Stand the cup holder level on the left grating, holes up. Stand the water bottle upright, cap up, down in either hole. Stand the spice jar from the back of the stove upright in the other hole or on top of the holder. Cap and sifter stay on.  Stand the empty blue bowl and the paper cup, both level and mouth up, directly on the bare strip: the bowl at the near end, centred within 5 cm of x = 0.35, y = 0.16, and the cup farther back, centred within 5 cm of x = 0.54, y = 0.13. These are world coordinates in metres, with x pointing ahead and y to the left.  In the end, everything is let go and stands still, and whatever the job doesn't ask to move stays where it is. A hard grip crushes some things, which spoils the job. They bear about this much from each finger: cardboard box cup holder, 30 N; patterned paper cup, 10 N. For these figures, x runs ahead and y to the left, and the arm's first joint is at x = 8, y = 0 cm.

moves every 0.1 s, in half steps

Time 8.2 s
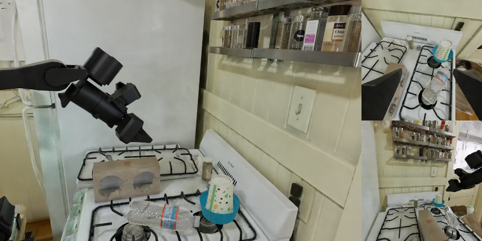C518 R481558391567564538548501412086

R500506506500500504500
R499522524499500516500
R494542548497502532500
R484560569496504544500
R475576579490506550500
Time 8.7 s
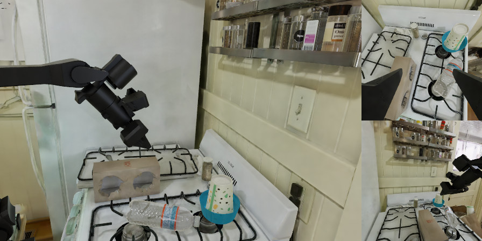C518 R479568402550579534545510411086

R463586587484508555500
R453590586478512553500
R443586578472512547500
R438582566467512539500
R442570552469510531500
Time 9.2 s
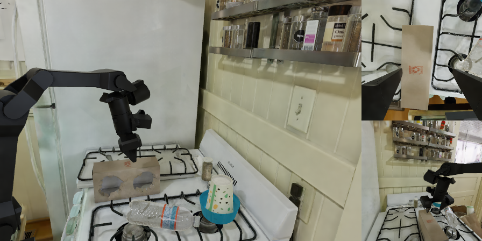C518 R466589420516598510533504406086

R453552538475510521500
R473530521484506511500
R490510508494502504500
hold
hold
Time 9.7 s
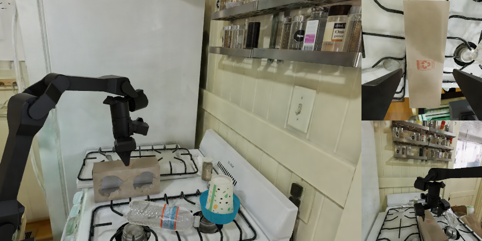C518 R461594424509600499529496404086

hold
hold
hold
hold
hold
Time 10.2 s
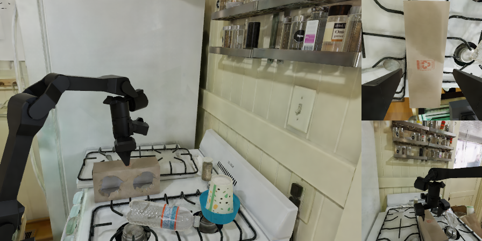C518 R461594424509600499529497404086

hold
hold
hold
hold
hold
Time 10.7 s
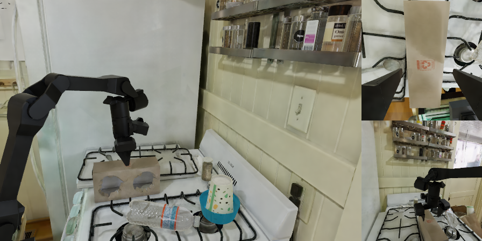C518 R461594424509600499529497404086

hold
hold
hold
hold
hold
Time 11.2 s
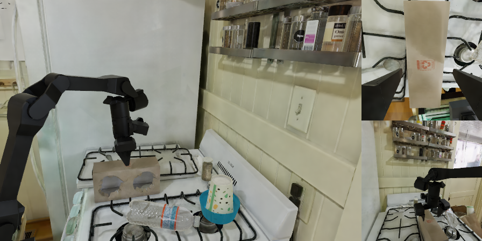C518 R461594424509600499529497404086

hold
hold
hold
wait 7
R502510500
R502518502
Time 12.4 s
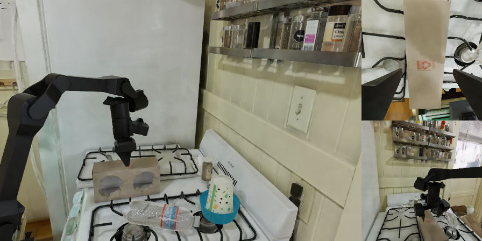C518 R461596424509600499529497404086

R502524502500502498500
R502524502
R502524502
R504520502
R504524500
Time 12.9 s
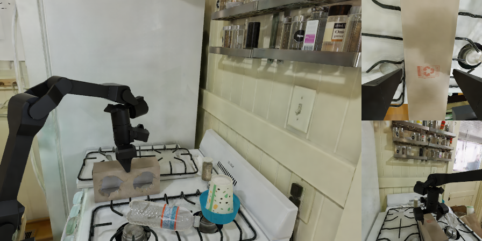C518 R461601424510600499529497404086

R502524500
R502518500
R502510500
R502504502500500500495
R500502500500502500495
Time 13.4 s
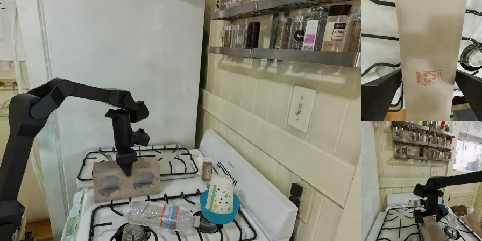C518 R462605424510600499528497404081

R500500500500502500492
R500500500500500500492
R500500500500500500492
R500500500500500500492
R500500500500500500495
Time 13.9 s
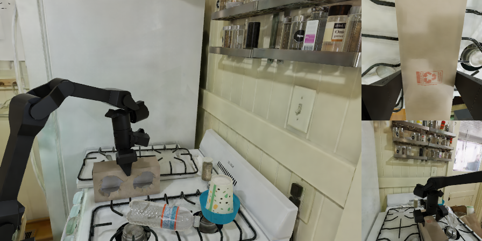C518 R462605424510600499528497404073

R500500500500500500495
R500476500500500500495
R500452498500500500506
R500422498502494498500
R500410498504486496500
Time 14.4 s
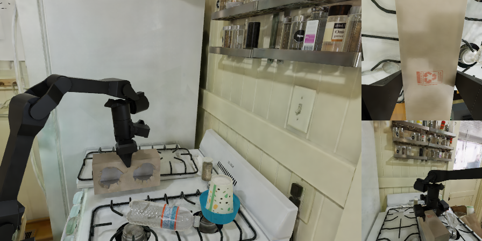C518 R462594424510599500530497405072

R498408500508478494500
R498414498508472492500
R498450498498434490500
R500484500488400490500
R500500500482382491500
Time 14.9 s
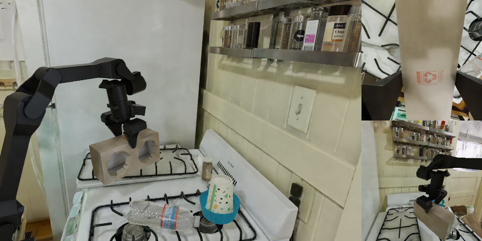C518 R462581424514599506575493435072

R500500500482384491500
R500500500482384489500
R500498498482382489500
R500500498482382489500
R500498500482382491500
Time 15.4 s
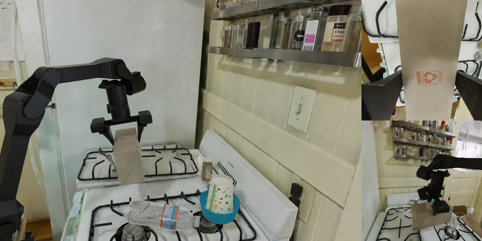C518 R462581424514599506594485531072

R500498500488430494500
R500500500496478498500
hold
hold
hold
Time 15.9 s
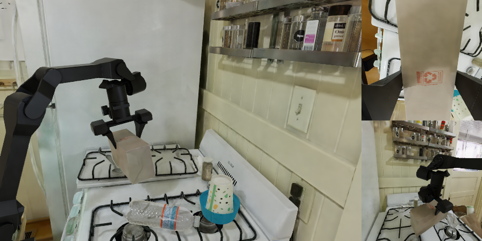C518 R462581424513599506585485550072

R500500502
R502502510504498498500
R505504520508494494500
R505510528512490492500
R505512538516488491500
R506512544518488489500
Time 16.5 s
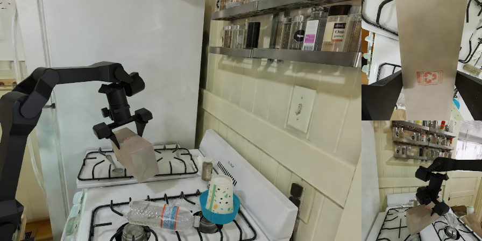C518 R463583430518597516581476554072

R506512552520486487500
R504510556521482485500
R502508558523480483500
R500506558525480481500
R496506558527480481500
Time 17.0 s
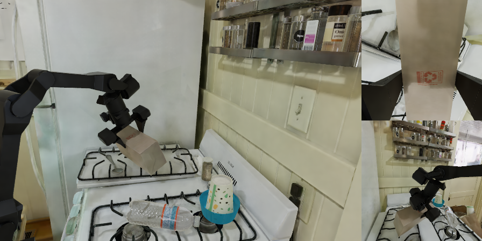C518 R464586444527588538567454559072

R494502556527480481500
R490496554527480479500
R488494550527480479500
R484492547525480479500
R481488539525480479500
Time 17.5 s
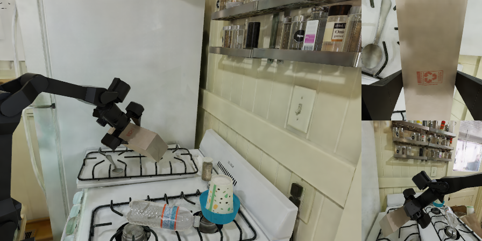C518 R461586457532571562547431555072

R479486535523482479500
R477486529523484479500
R479486523521486481500
R481484517519488483500
R482486513516490487500
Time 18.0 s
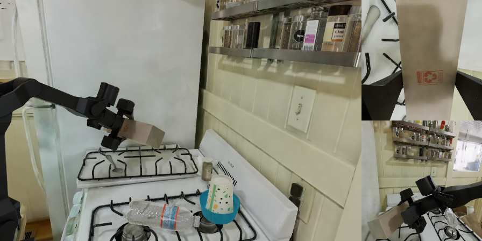C518 R456582463533553578528416546072

R484488509512492490500
R488492506510494492500
R492494504506496494500
R496498502
hold
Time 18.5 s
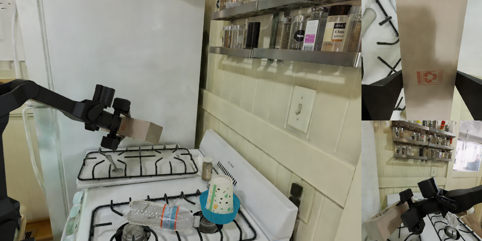C518 R454581465532547582522412542072

hold
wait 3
R502508500
R500522500
R500528500
R498530500
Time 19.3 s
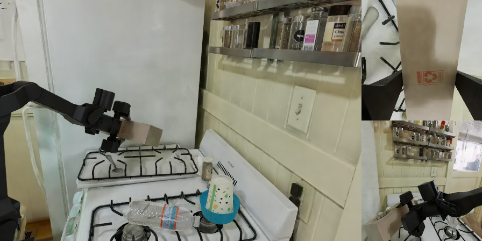C518 R454584465532547582522412542072

R500528500
R500528500
R500526500500500502500
R500528500
R500528500
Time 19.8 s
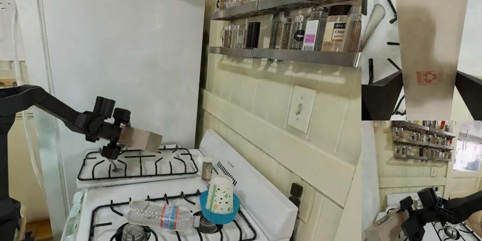C518 R454591464532547582522412542072

R500528500
R500520500
R500512500
R500506500
R500504500
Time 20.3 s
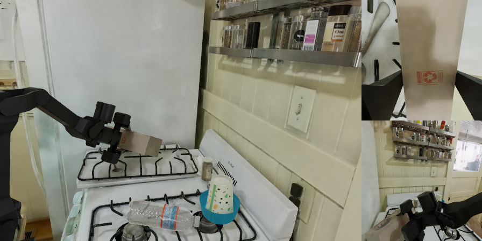C518 R454595464532547582522412542072

R500502502498500500514
R500502502498500500513
R502500500500500500508
hold
hold
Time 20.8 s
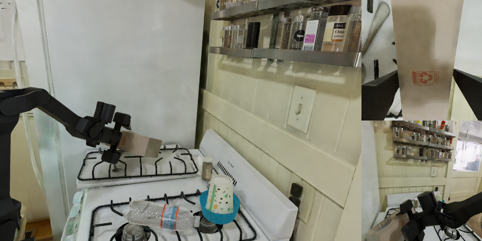C518 R454595464532547582522412542084

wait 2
R498510494
R496520488
R493526484
R493524484
R491518482
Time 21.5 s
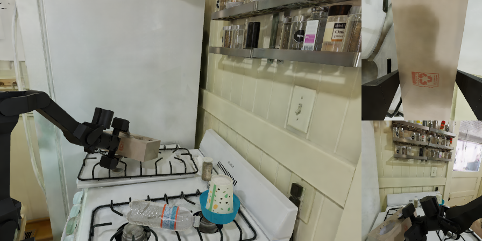C518 R453599461532548582522412542084

R491514478
R491506474
R489500472
R489490472
R489482470
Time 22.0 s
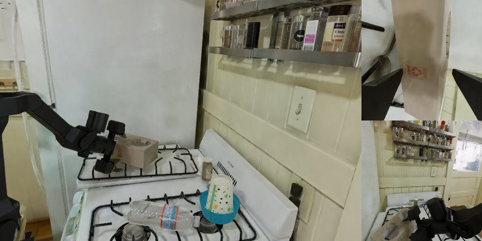C518 R450599455532547582522412542084

R482462457498504508495
R476444445497506516495
R474432441495512526500
R476428441493518532500
R478426443493520536500
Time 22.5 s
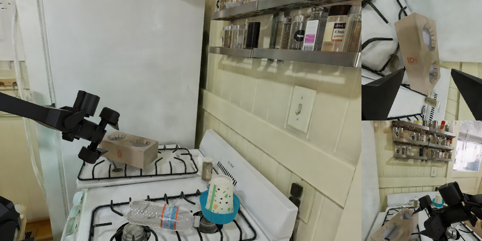C518 R445584442530556577542420542080

R478428443493520536500
R487458464510540558500
R494486488527560577500
R500500500535570589500
R500500500535570589500
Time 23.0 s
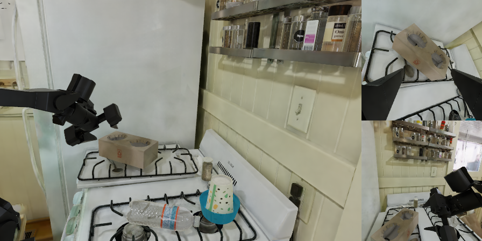C518 R443576436529562573590456501080

R500500500522542553500
R500502500509514518500
hold
hold
hold
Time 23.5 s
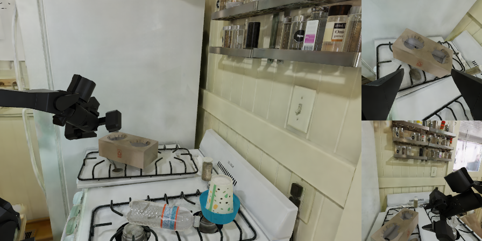C518 R443576436529561573595471487080

hold
R506500500498504504500
R528506495494514512500
R560514488489528520500
R587522477483542531500
R611528462479556539500
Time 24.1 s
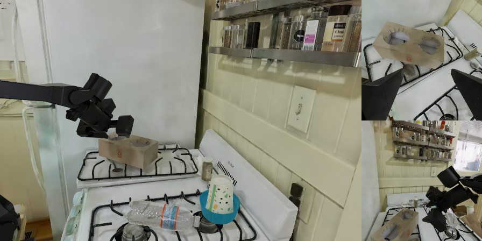C518 R455579433533573560593485467080

R626534446480566545500
R632542427480576549500
R629548407480582553500
R622548390482586553500
R608550378482586551500
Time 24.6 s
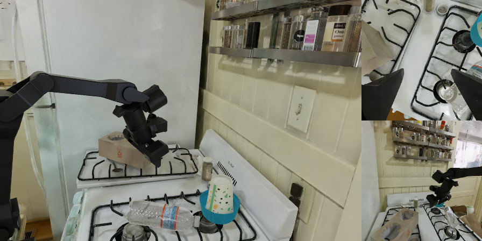C518 R487590411525594523552507415080

R592548373484584549500
R572546373486578545500
R554540382487570536500
R536534399489558530500
R521524423491544522500
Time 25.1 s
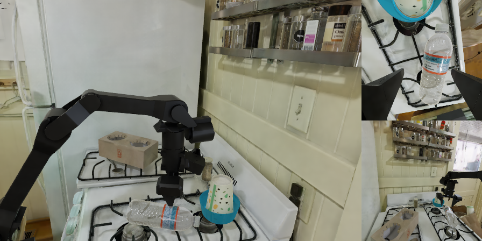C518 R501600383500600503491503400080

R510514454494526514500
R503506482498510506500
R502500496
hold
hold
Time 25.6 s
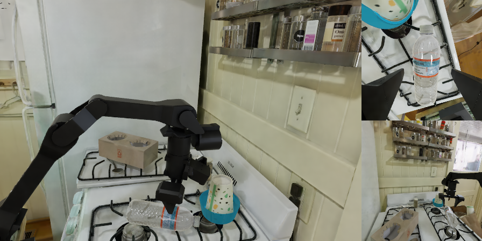C518 R502601378496600501483500401080

hold
hold
R500512500
R500522500
R500528500
R500526500500498498500
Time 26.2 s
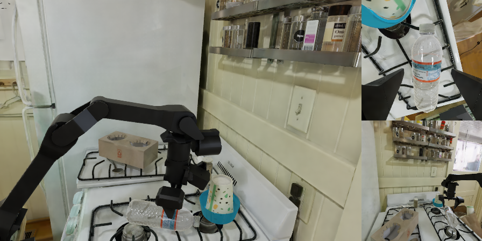C518 R502605378496600501483500401080

R500526500
R500526500
R500524500
R500526500500500498500
R500526500
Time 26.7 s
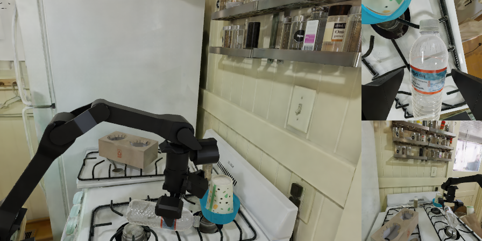C518 R502612379497600501484500401080

R500526500
R500518498
R500512498
R500506498500500498494
R500502498500500498494
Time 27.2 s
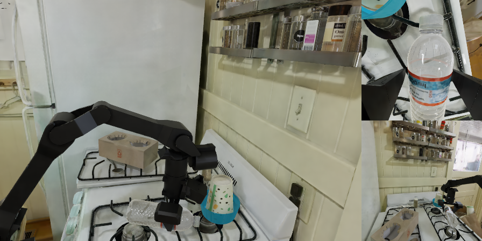C518 R502616379498600501484501401074

R498500500500500500487
R500500500500500500487
R500500500500500500487
R500500500500500500487
R500500500500500500494
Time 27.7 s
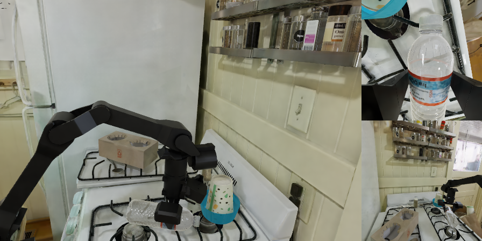C518 R502616379498600501484501401056

R500500500500500500487
R500500498500500500487
R500500500500500500494
R500500498498500500489
R500500498498500500494
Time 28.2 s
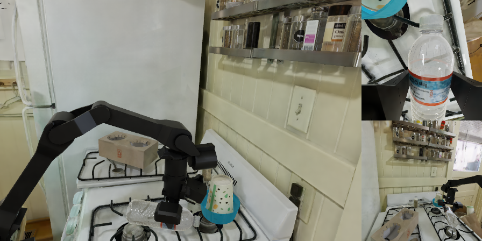C518 R502616379498600501484501401053

R502498500500500500494
R494470500502498498494
R488440500502498494504
R462430499505492482500
R438440498507486470500
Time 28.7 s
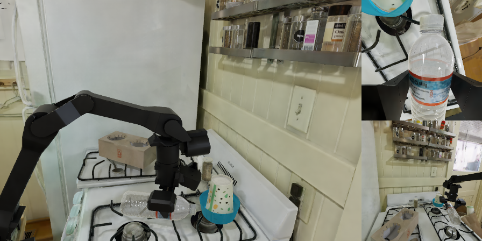C518 R497605378506600503488504401053

R426448499509484464500
R428450499509484464500
R428450499507484466500
R426450499507482466500
R426450499509482464500
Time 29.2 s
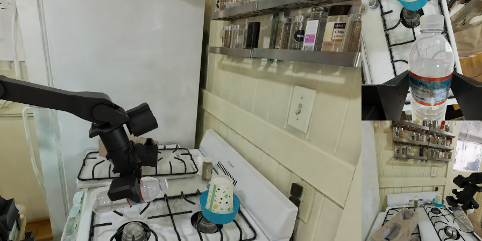C518 R478593378535593513505512401053

R428450499509482464500
R428450501509482466500
R428450499507482466500
R458470499505490478500
R486490500502496492500
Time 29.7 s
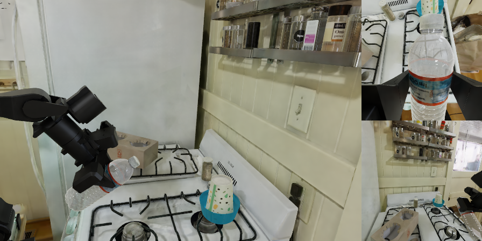C518 R464583377554581523521514403053

hold
hold
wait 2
R504496506
R511492518502494494500
R521486537504488488500
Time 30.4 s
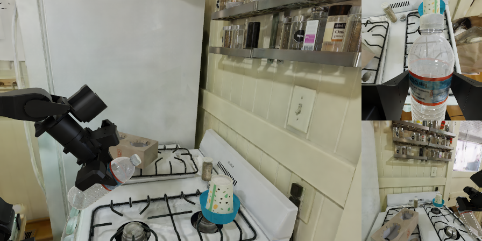C518 R465582379556579525523514404053

R530478559505482482500
R533472579505476478500
R533466597507472474500
R530460613511468472500
R522454627513466470500
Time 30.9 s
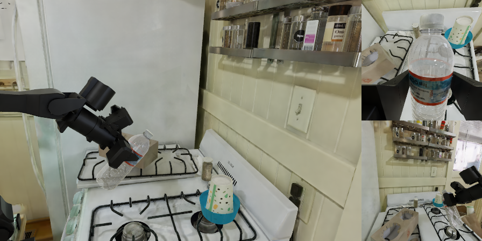C518 R473575402563565544547513413053

R509450640517464467500
R495446646519464465500
R481446647521464465500
R465444645521466467500
R449446642523466469500
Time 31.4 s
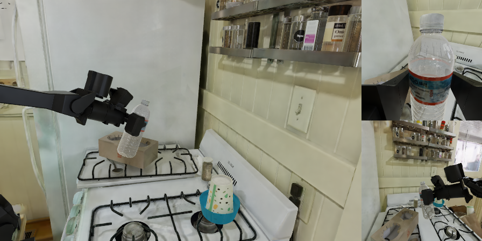C518 R470563439559537572575508434053

R435448632525468471500
R428452617525470473500
R424456603525474477500
R423458587523476479500
R428466571519480483500
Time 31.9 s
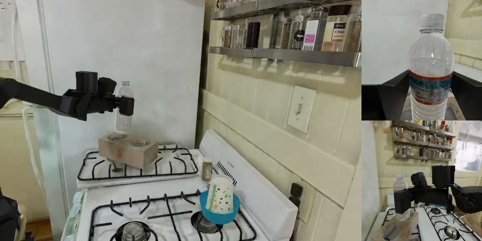C518 R452553466544510589590502456053

R438472554518484487500
R453480536514488492500
R473488519508494496500
R490492508
R498496502
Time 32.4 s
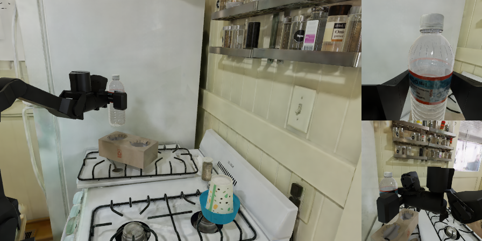C518 R443550473538501593593501462053

hold
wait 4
R498510500
R498522500
R498532500
R500532500
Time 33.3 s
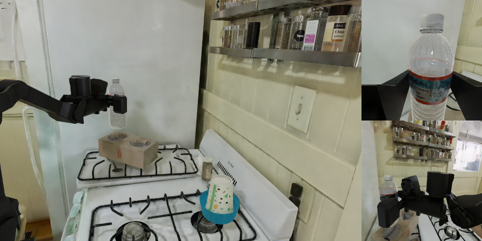C518 R443554473538501593593501462053

R500532500
R500532498
R498532500
R500530500
R500530500
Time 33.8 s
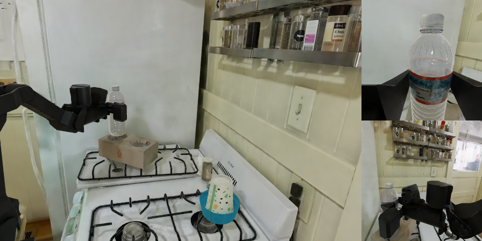C518 R443561473538501593593501462053

R500532498
R500532500
R500530500
R498530498
R498532496
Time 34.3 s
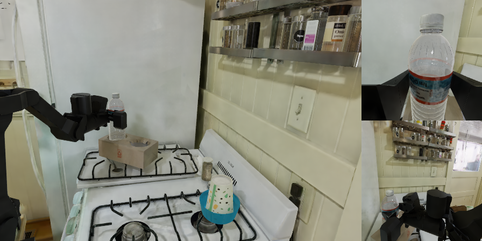C518 R443568472538501593593501462053

R498532496
R498532496
R500530494
R498530494
R498530496
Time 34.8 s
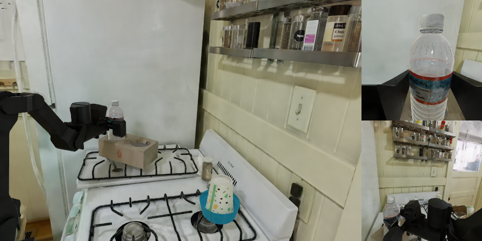C518 R442575471538501593593501462053

R498532496
R498530496
R500532494
R500524496
R498514498
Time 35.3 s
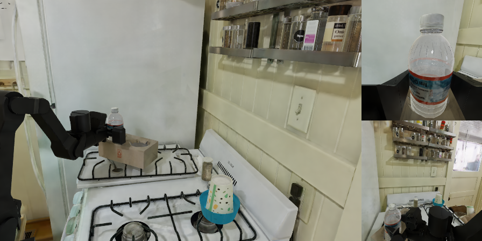C518 R442581470538501593593501462053

R500508500
R500506500
R500504500498500498533
R498504500498498500533
R500504500498500500522
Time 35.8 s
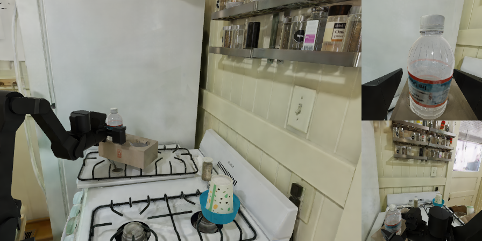C518 R442581470538500593593500462086

R500506500
R500506500
hold
hold
R493490482
R487478464
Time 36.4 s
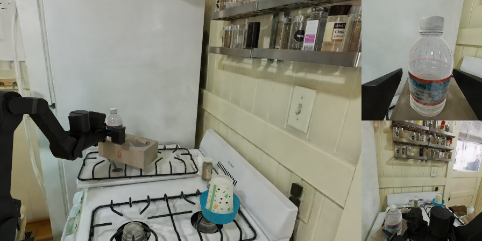C518 R441580468538501593593500462086

R480470453
R480466449
R496462448496504492500
R512460450494508486500
R532462455489512480500
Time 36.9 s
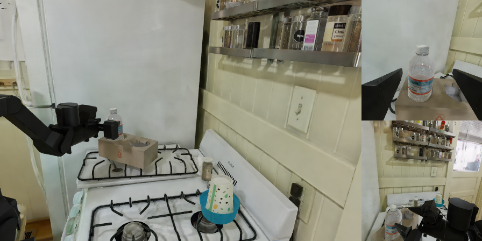C518 R440572457540501592592495460086

R541464461487514476500
R527476477470510441500
R508490494455504410500
R498498500446500394500
R498500500446502394500
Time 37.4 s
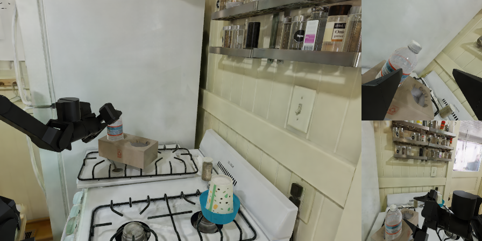C518 R445567452545502589564429469086

R500500500446502394500
R500500500446502394500
R500498500446502394500
R500500500446502394500
R500498500448502396500
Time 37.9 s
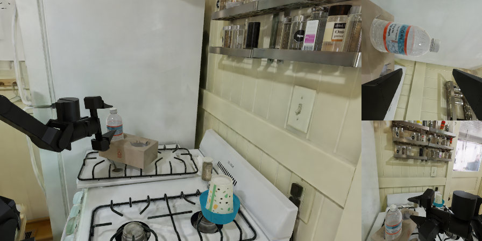C518 R445567452545502589479403513086

R500500500446502396500
R498500500468500435500
R500500500489500478500
hold
hold
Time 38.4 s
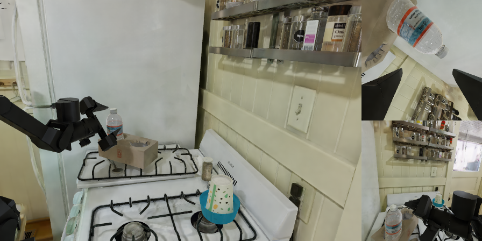C518 R445567452545502589446421529086

hold
hold
R512504498498502498500
R550514490490512490500
R599528476479526481500
R643538455469536473500
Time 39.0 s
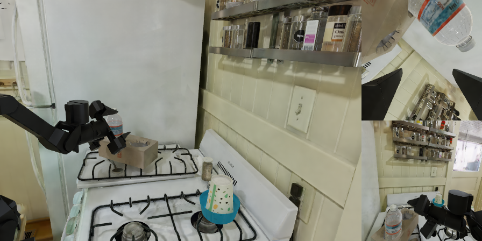C518 R458571448555506583443430543086

R674552430461544471500
R691560401453548470500
R692568373447550474500
R683570349443550478500
R664568334443546484500
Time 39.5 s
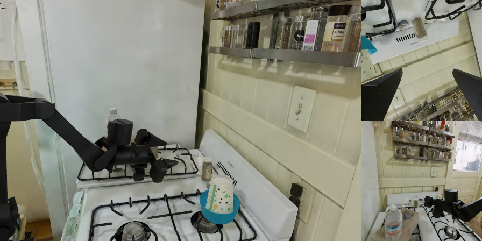C518 R504587418585520548458471586086

R636564331448540490500
R605556344456534496500
R570546377466524499500
R539526425480514501500
R515510471492506500500
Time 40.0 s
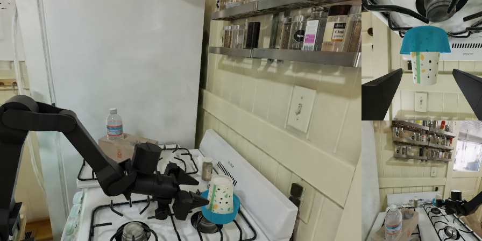C518 R524599388594528521478500597086

R502502498
R500500500
hold
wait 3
R510502502
R518506505
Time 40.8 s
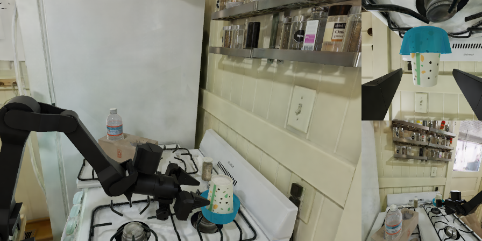C518 R525599388594528521478500598086

R524504505
R524506505
R524506505
R524504505
R524506507
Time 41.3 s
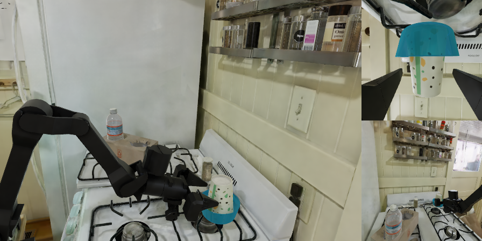C518 R531600389594528521478500598086

R524504505
R524504505
R522506505
R522506507
R524506505
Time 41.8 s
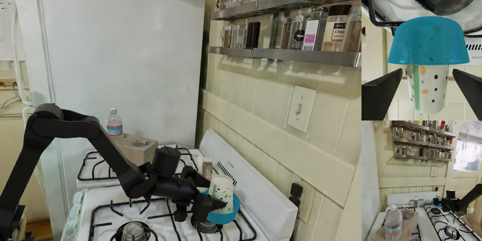C518 R537602391594528521478499598086

R518504503
R512502502
R506502502500500498495
R502500500500500498495
R500498500500500500495
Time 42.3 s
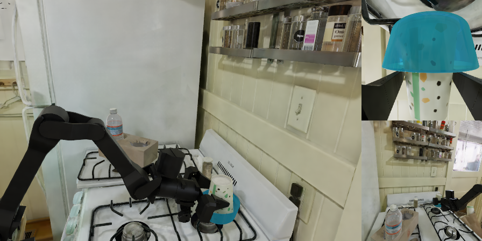C518 R539603391594528521478499598079

R500500500500500500495
R500500500500500500495
R500500500500500500495
R500500500500500500495
R500500500500500500495
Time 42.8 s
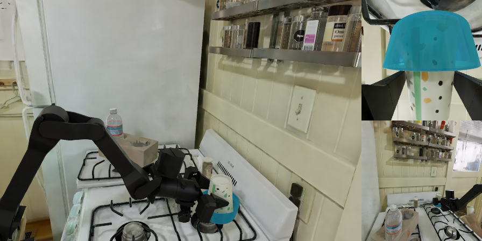C518 R539603391594528521478499598070

hold
hold
hold
R500474500500500500509
R500446500
R490418498504502500500
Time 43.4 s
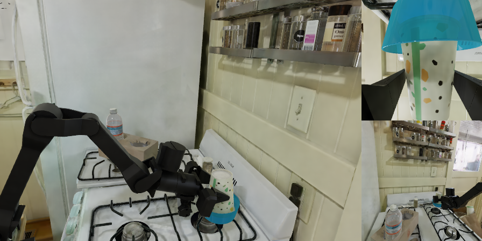C518 R539596391594528521478499598070

R480408495510502502500
R456426490522504505500
R437444486530504507500
R458474489565514516500
R486492498597524525500
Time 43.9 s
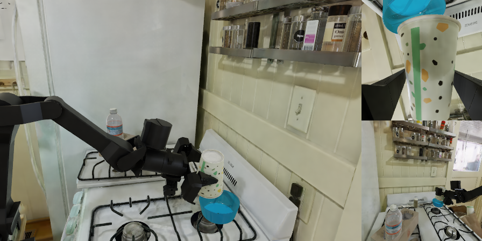C518 R529582389593528522488465593070

R500500500613528528500
R500498502613528526500
R500498500611528526500
R500500498611528528500
R500498500611528528500
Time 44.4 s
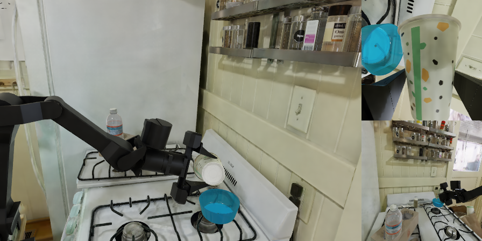C518 R529582389593528523523405522070

R500500500613528528500
R500498500613530526500
R500500500613530526500
R500498500611528526500
R500498500611528528500
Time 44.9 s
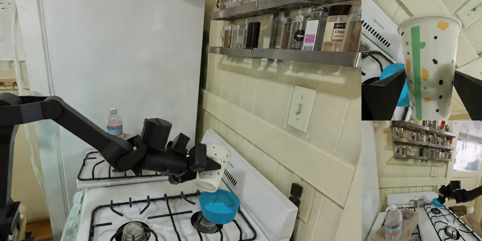C518 R529582389593528522535439429070

R500500500567516518500
R500498500524506505500
hold
hold
hold
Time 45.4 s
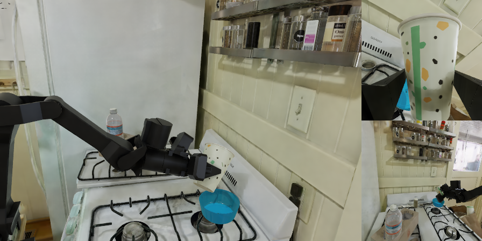C518 R529582389593528522533455417070

hold
R491510522504494502500
R469526583518478507500
R435552652535460517500
R399568690545450524500
R376570686545448530500
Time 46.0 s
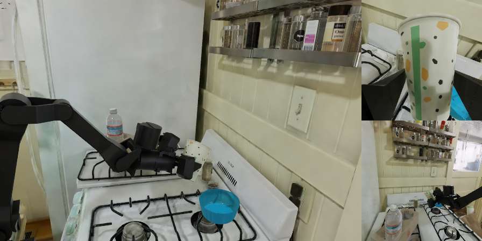C518 R518590414583529548555477420070

R377558654537454531500
R413538595523468521500
R461516537510486510500
R494504504
hold
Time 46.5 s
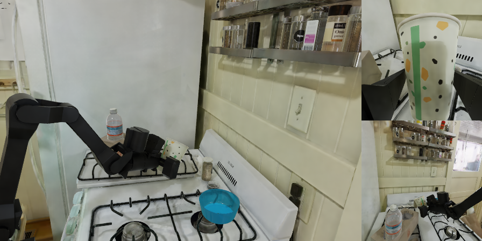C518 R500598436565529570573501432070

hold
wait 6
R500508502
R500514500
R500518500
R500520500
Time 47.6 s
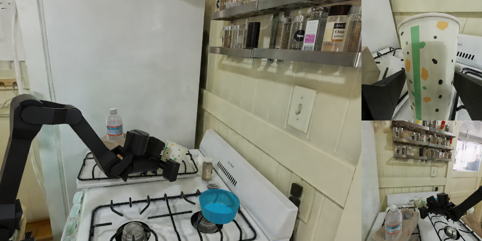C518 R500601436565529570573501432070

R500520500
R500518500
R500518500
R500520498
R500520498
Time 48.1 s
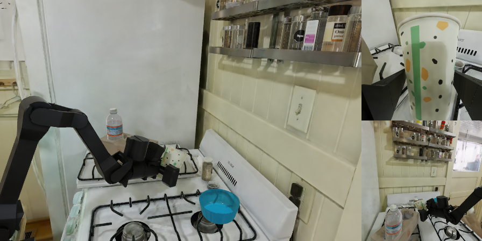C518 R500606436565529570573501432070

R502520498
R502520500
R500520500
R500520500
R500518500
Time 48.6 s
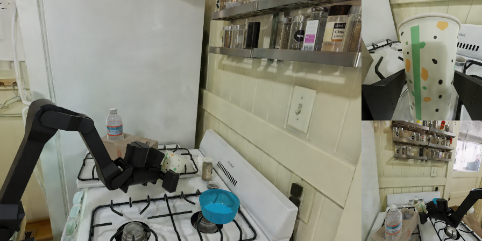C518 R500611435565529570573501432070

R496510494
R490504488
R488502486
R488498486
R488498486
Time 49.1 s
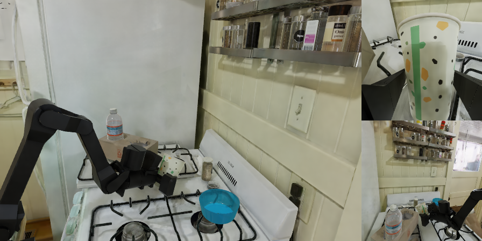C518 R497612433565529570573501432070

R488498488
R492502492
R494500492
R492500490
R494502490
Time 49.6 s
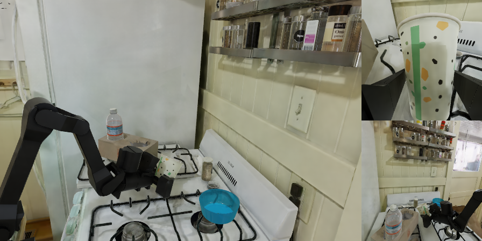C518 R495612430565529570573501432070

R494502492
R492502492
R492502492
R494504494
R496504494
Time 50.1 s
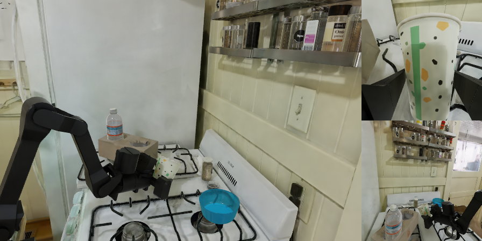C518 R494612429565529570573501432070

R494504494
R494506492
R492504492
R496506494
R494508494
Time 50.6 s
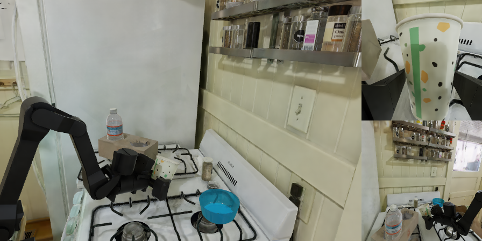C518 R493612428565528570573501432070

R494508494
R494506492
R492508492
R496508494
R498508496
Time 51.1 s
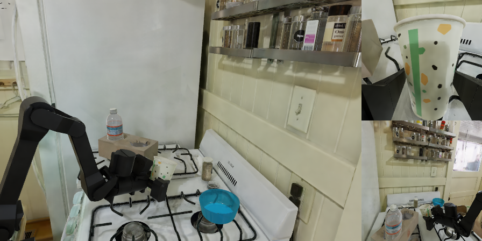C518 R492612427565527571573501432070

R498506498
R498506498
R498506498
R500504498
R498506498
R498506498
R502494504
R504484512
R509488518
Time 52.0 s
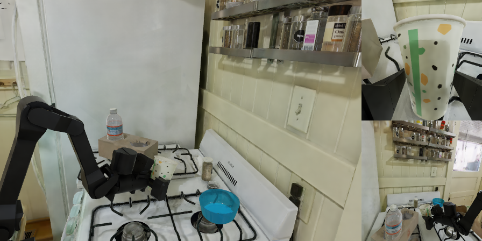C518 R492612428565529570573501432070

R515492519
R521496517
R519500517
R517498517
R517496519
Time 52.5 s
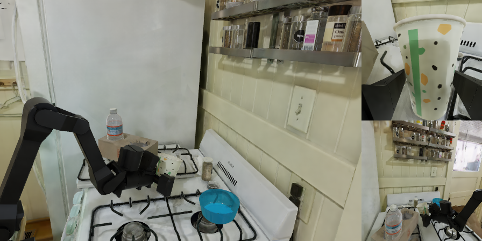C518 R496611432565529570573501432070

R510498512
R506504506
R504512504
R500510500
R494506494
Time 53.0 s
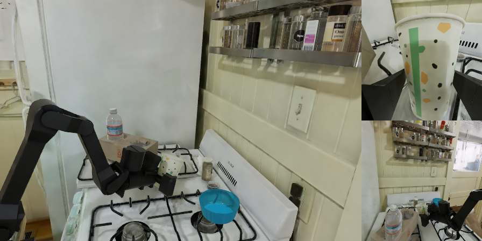C518 R497612433565528571573500432070

R490506490
R490506490
R490506490
R490508490
R494506492
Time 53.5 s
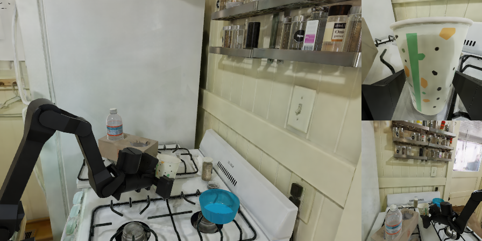C518 R495613431565528570573500432070

R496504494
R494504494
R492506494
R494504494
R494504496
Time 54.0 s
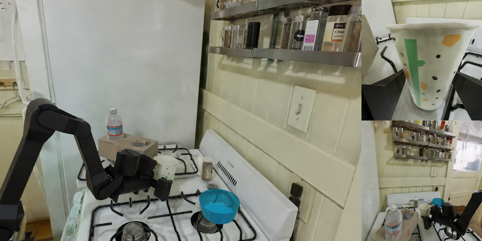C518 R494614429565529570573501432070

R494504494
R494504494
R494502496
R496504494
R494504494
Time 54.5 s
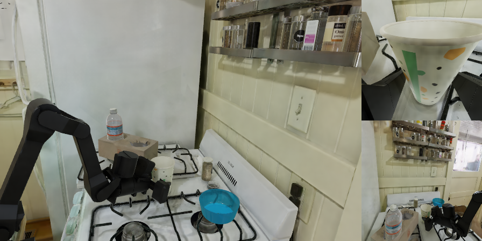C518 R493615428565529570573501432070

R494502494
R494502496
R496502496
hold
hold
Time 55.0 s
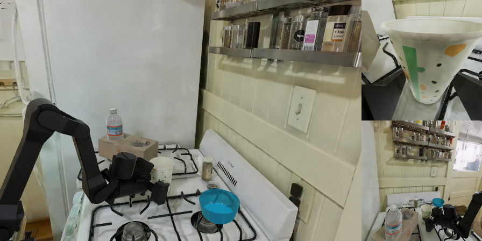C518 R492615427565529570573501432069

hold
hold
R500498502498500500516
R500500500498500500516
R500498500500500500508
hold
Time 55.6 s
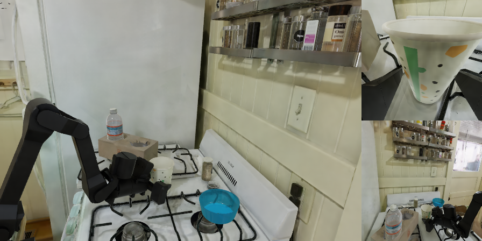C518 R492615427565529570573501432085

hold
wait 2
R485486485
R469474467
R460466455
R460464455
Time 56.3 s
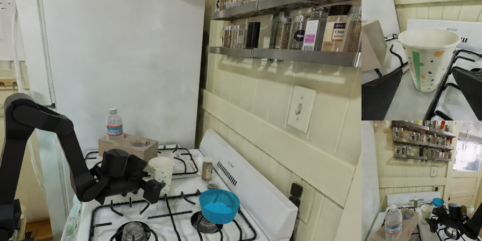C518 R486610421565529570573501432085

R474454451494504510460
R488446448491508520460
R502442446487512530464
R510434446487514532486
R512432444487514536507
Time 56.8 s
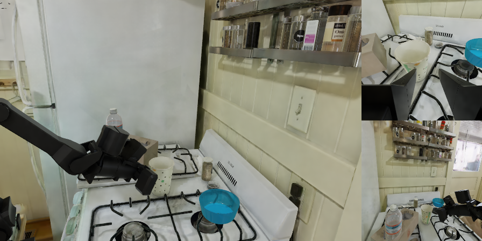C518 R485595408563549561566509425037

R512434444489514536500
R505462468495510520500
R502486490498504506500
hold
hold
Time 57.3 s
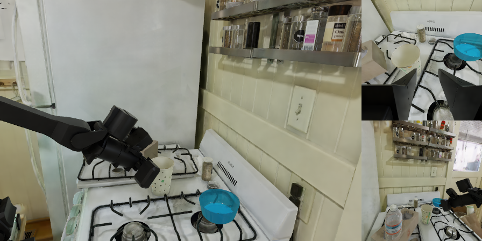C518 R486588402559558556560514421036

hold
hold
R506500498
R522498495500504504500
R546496490498510508500
R566496486496514512500
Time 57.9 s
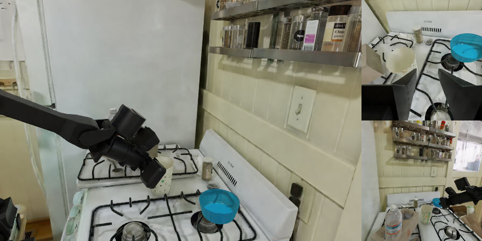C518 R492588401559561553557516419036

R583500475496518514500
R597506467496520514500
R605512460499522516500
R608520452499522518500
R608528442499522520500
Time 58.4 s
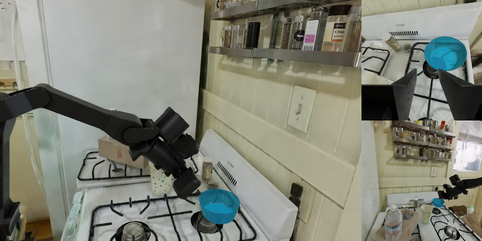C518 R517591391558571541538520410036

R600534438499522518500
R590536437499522516500
R576538439499520516500
R560534446500516514500
R542528456500512510500
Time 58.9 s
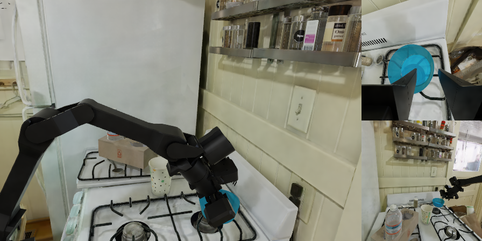C518 R536601377554579531520524405036

R525518473500508504500
R512508490
R502502498
hold
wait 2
R502510502
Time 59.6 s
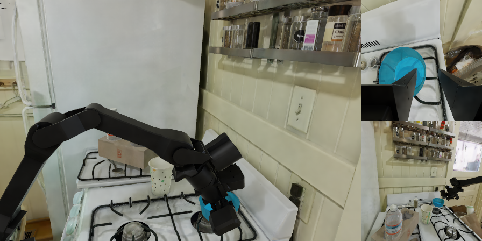C518 R538603375553579529517524404036

R502520506
R502526506
R502526506
R504526506
R504526508
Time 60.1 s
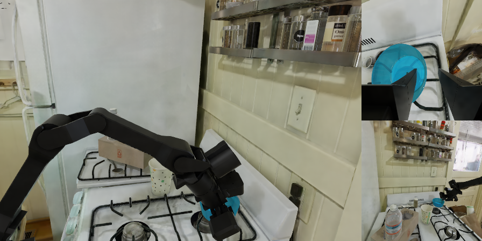C518 R539608376553579529517524404036

R502520506
R500514504
R500506500500500500495
R500504500500500500495
R500504500500500502492
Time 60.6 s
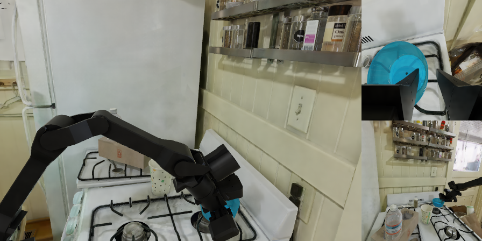C518 R539611377553579529517524404028

R500502500500500502492
R500500500500500500492
R500500500500498500492
R500502498500500500492
R500500500500500500495
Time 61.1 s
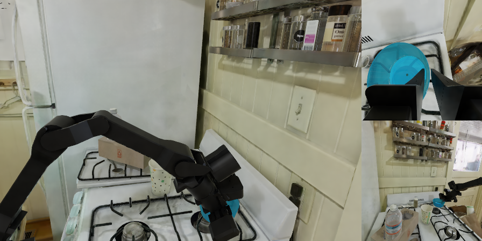C518 R539611377553579530517524404009

R500502500500500500495
R500500500500500500495
hold
hold
hold
R494472496500500500506
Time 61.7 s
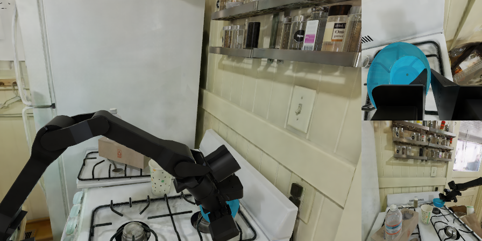C518 R539610377553580530517524404003

R486446494
R455434480
R429438468500504498500
R415446461
R415444463500506500500
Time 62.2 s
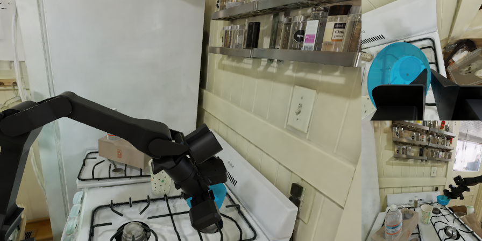C518 R525595371554579528515524404003

R415442463
R415444461500506500500
R415444461500508500500
R415444463500508502500
R449466478
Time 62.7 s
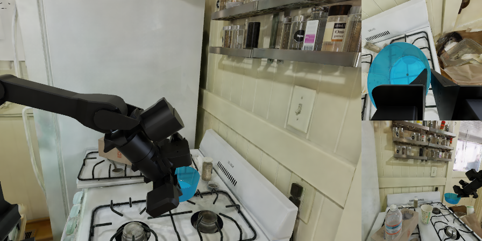C518 R505581361555580525509524403003

R484490493
hold
hold
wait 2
R494502510500498500500
R479510539500494500500
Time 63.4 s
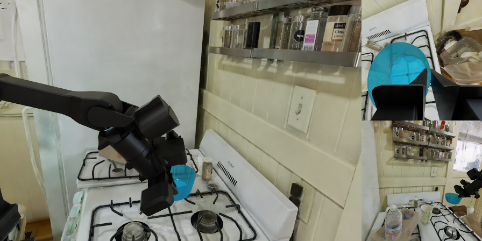C518 R503581362555580526510524403003

R457522576502488502500
R434534602502482504500
R410544617504478504500
R388554618502476504500
R374560611502474504500
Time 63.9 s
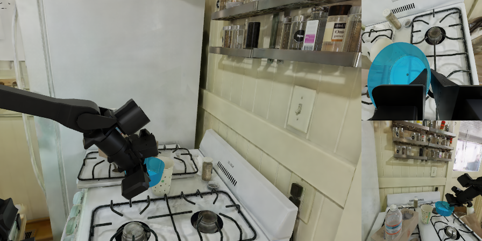C518 R481591389547581537527526407003

R365564595502474506500
R366562573504476504500
R376558552504478504500
R395552536502480502500
R421540521500484502500
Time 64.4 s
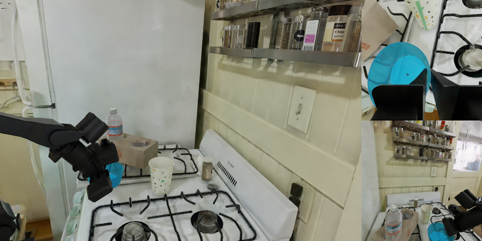C518 R451605404536581546544529415003

R454524510500492500500
R482510503
hold
hold
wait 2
R500508500
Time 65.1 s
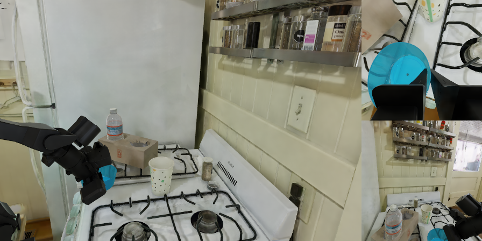C518 R447607404535581547546529416003

R500516500
R500520500
R500518498
R500518498
R500516500
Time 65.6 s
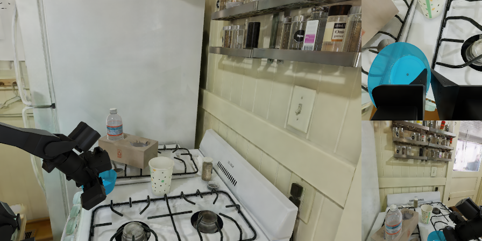C518 R447611404535581547546529416003

R500514500
R500512500502500500500
R500512498
R500512500
R500510500
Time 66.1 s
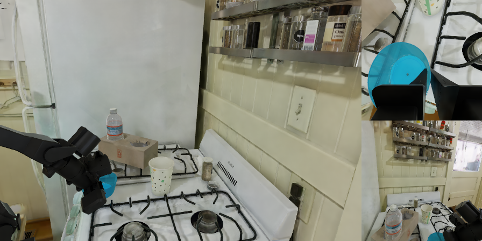C518 R447614404535580548546530416003

R500510498
R500508500
R500510500
R500510500
R500510500
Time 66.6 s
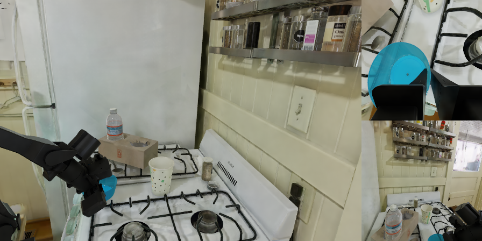C518 R447616404535580548546530416003

R500510500
R500510500
R500510500
R500508500
R500506500
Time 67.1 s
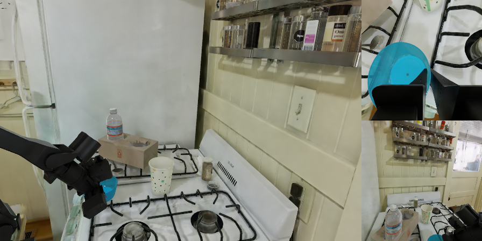C518 R448618405536580548546530416003

R500506498
R498504496
R498504498
R498504498
R498502498
hold
R500504498
R498504498500500500517
R498502498498500500517
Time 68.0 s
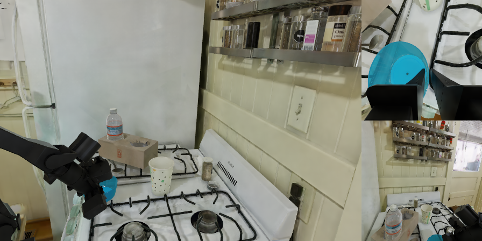C518 R447619404535580548546530416016

R498502498498500500510
hold
hold
hold
hold
R506470494
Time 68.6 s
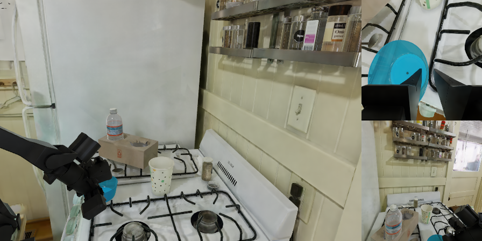C518 R447619404535580548546529416019

R510438488
R540422507502506500540
R565424528502508500540
R583426539502510498534
R585432541500510500512
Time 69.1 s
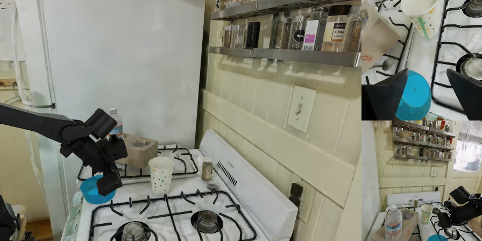C518 R461600409539580546541530414066

R588434543500510500500
R588432545500510500500
R586434545500508500500
R586434543500508500500
R551460524
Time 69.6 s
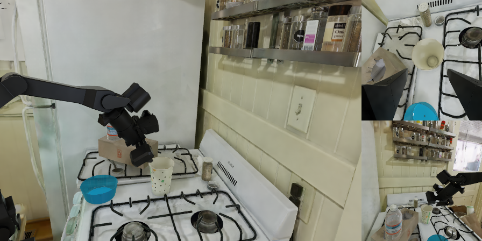C518 R482585419542580543534530411067

R516486509
hold
hold
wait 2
R512500506500498496500
R539502525498494490500
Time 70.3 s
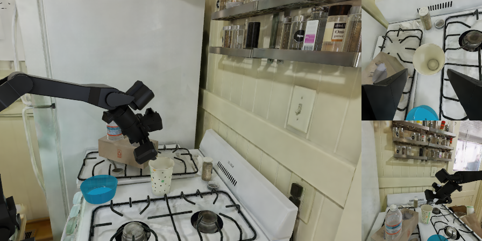C518 R485585421542580543535529411067

R578506545495488482500
R610514562493484474500
R631524569491482470500
R635538571489482468500
R628546564487482466500
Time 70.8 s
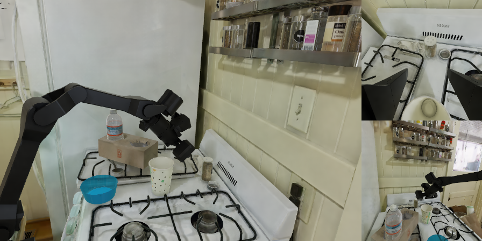C518 R513592437553572545553513416067

R614552552489484470500
R587546539491488476500
R553530522494494486500
R520512509498498494500
R504502502
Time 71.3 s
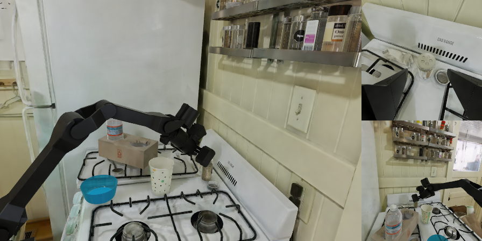C518 R529600443559567545560500420067

hold
hold
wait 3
R506506506
R512514512
R516516513
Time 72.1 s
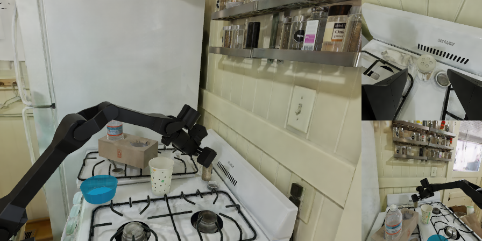C518 R530602444560567545560500420067

R518516511
R516516511
R516520511
R516518511
R516518511
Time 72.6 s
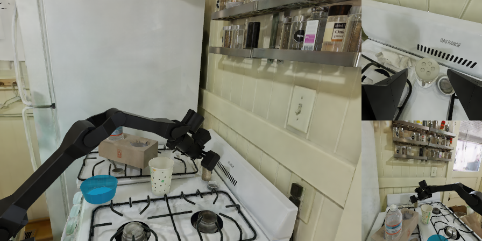C518 R534606447559567545560500420067

R512514510
R508508506
R504502504500500500495
R502502500498500500495
R502500500500500500490
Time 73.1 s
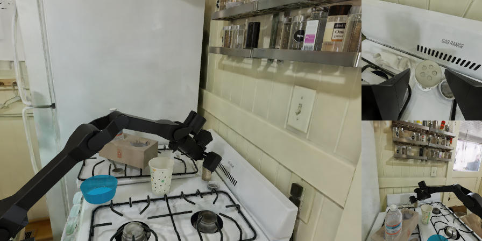C518 R536608448559567545560500420058

R500500500500500498490
R500502498500500500495
R500500500500500500490
R502498500500500500490
R500500500500500500490
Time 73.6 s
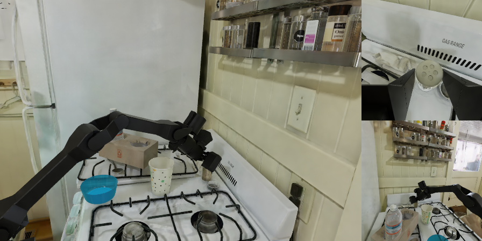C518 R536608449559567545560500420041

R500500500500500500490
R500500500500500500495
R500500498500500500490
R500500500500500500495
R500502500500500500495
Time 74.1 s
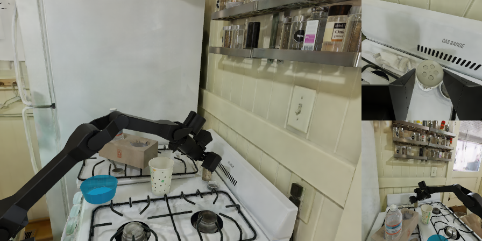C518 R535608449559567545560500420040

R498472494500500500495
R496446490500500500505
R493420464500504500500
R492410442500508498500
R489412428500510498500
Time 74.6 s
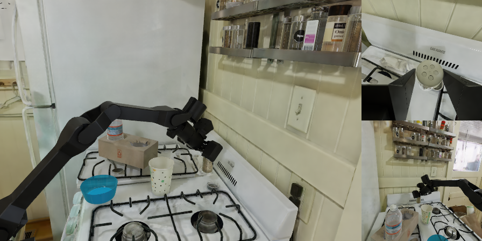C518 R534593440561567542557500418040

R488414430500510500500
R493448458
R498482486
hold
hold
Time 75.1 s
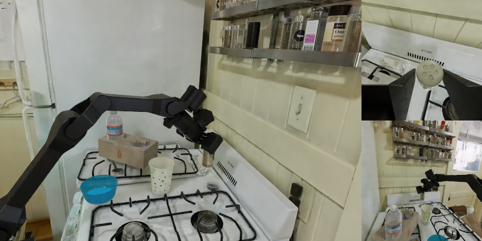C518 R533584434562568540554500416040

hold
R475490519500488500500
R406474567498458500500
R318454612496424500500
R248442627496402500500
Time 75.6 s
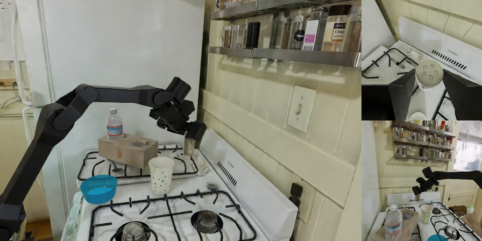C518 R516580445549568554574500433040

R225440600498398498500
R254448561502412498500
R337468528504442498500
R434486506502476500500
R488498500
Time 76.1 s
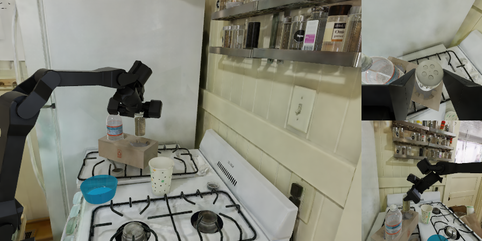C518 R467568460509567574599500488040

hold
hold
hold
R498510500
R500522500
R500528500
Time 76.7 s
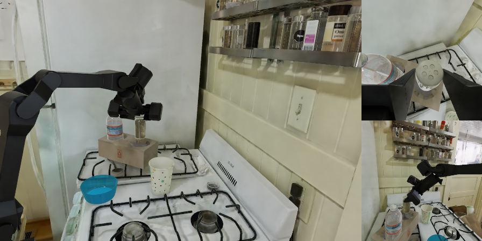C518 R468571460509567574599500488040

R502530500
R502528500
R502528500
R500528498
R500526500
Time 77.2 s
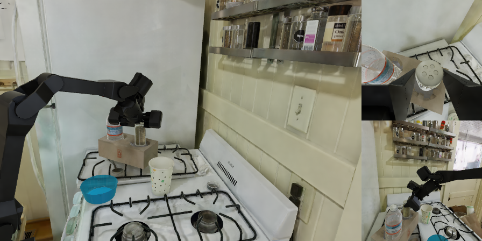C518 R468578460509567574599500488040

R502526500
R502526500
R500530500
R500530500
R500530500
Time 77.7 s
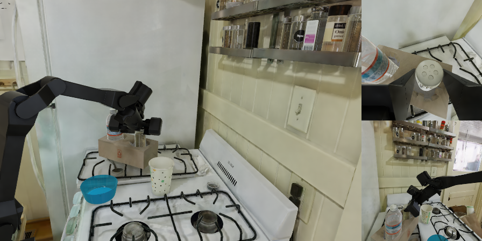C518 R468585460509567574599500488040

R502528500
R500530500
R500530500
R502530500
R500528500
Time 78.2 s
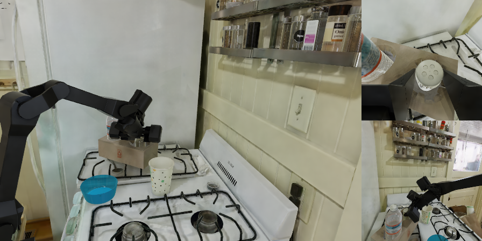C518 R468592460509567574599500488040

R500520500
R500512500
R500506500
R500506500
R500502500500500500514
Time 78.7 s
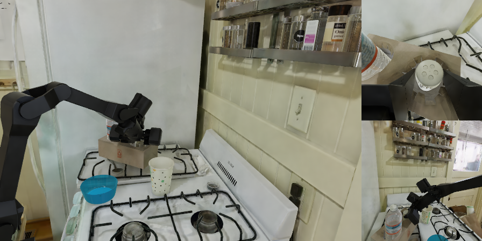C518 R468594460509567574599500488042

R500502500500500500512
R500502500500500500507
R500502498500500500495
hold
hold
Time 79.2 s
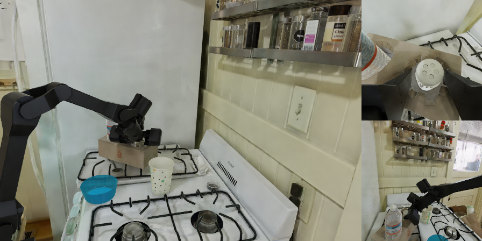C518 R467595460509567574599500488051

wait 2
R500474496
R500450490
R497430472500502500528
R494424456500504500528
R492426442500504500516
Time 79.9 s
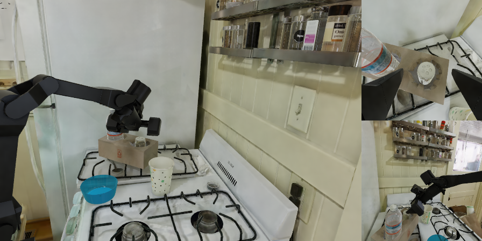C518 R467580454510567574599500486080

R492426436500506500500
R495458460
R500486486
hold
hold
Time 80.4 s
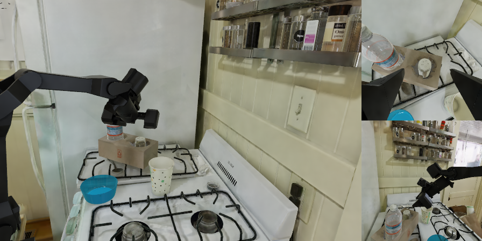C518 R466573447512567574599500484079

hold
hold
hold
hold
hold
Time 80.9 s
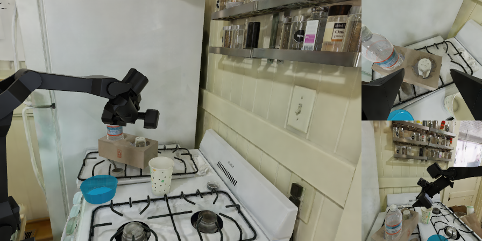C518 R466573447512567573599500484079

hold
hold
hold
hold
hold
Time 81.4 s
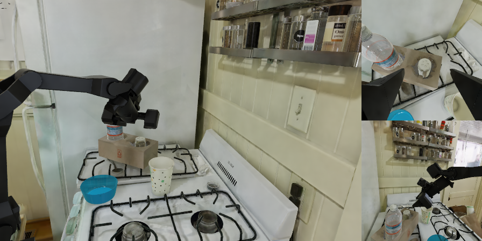C518 R466573447512567573599501484079

done
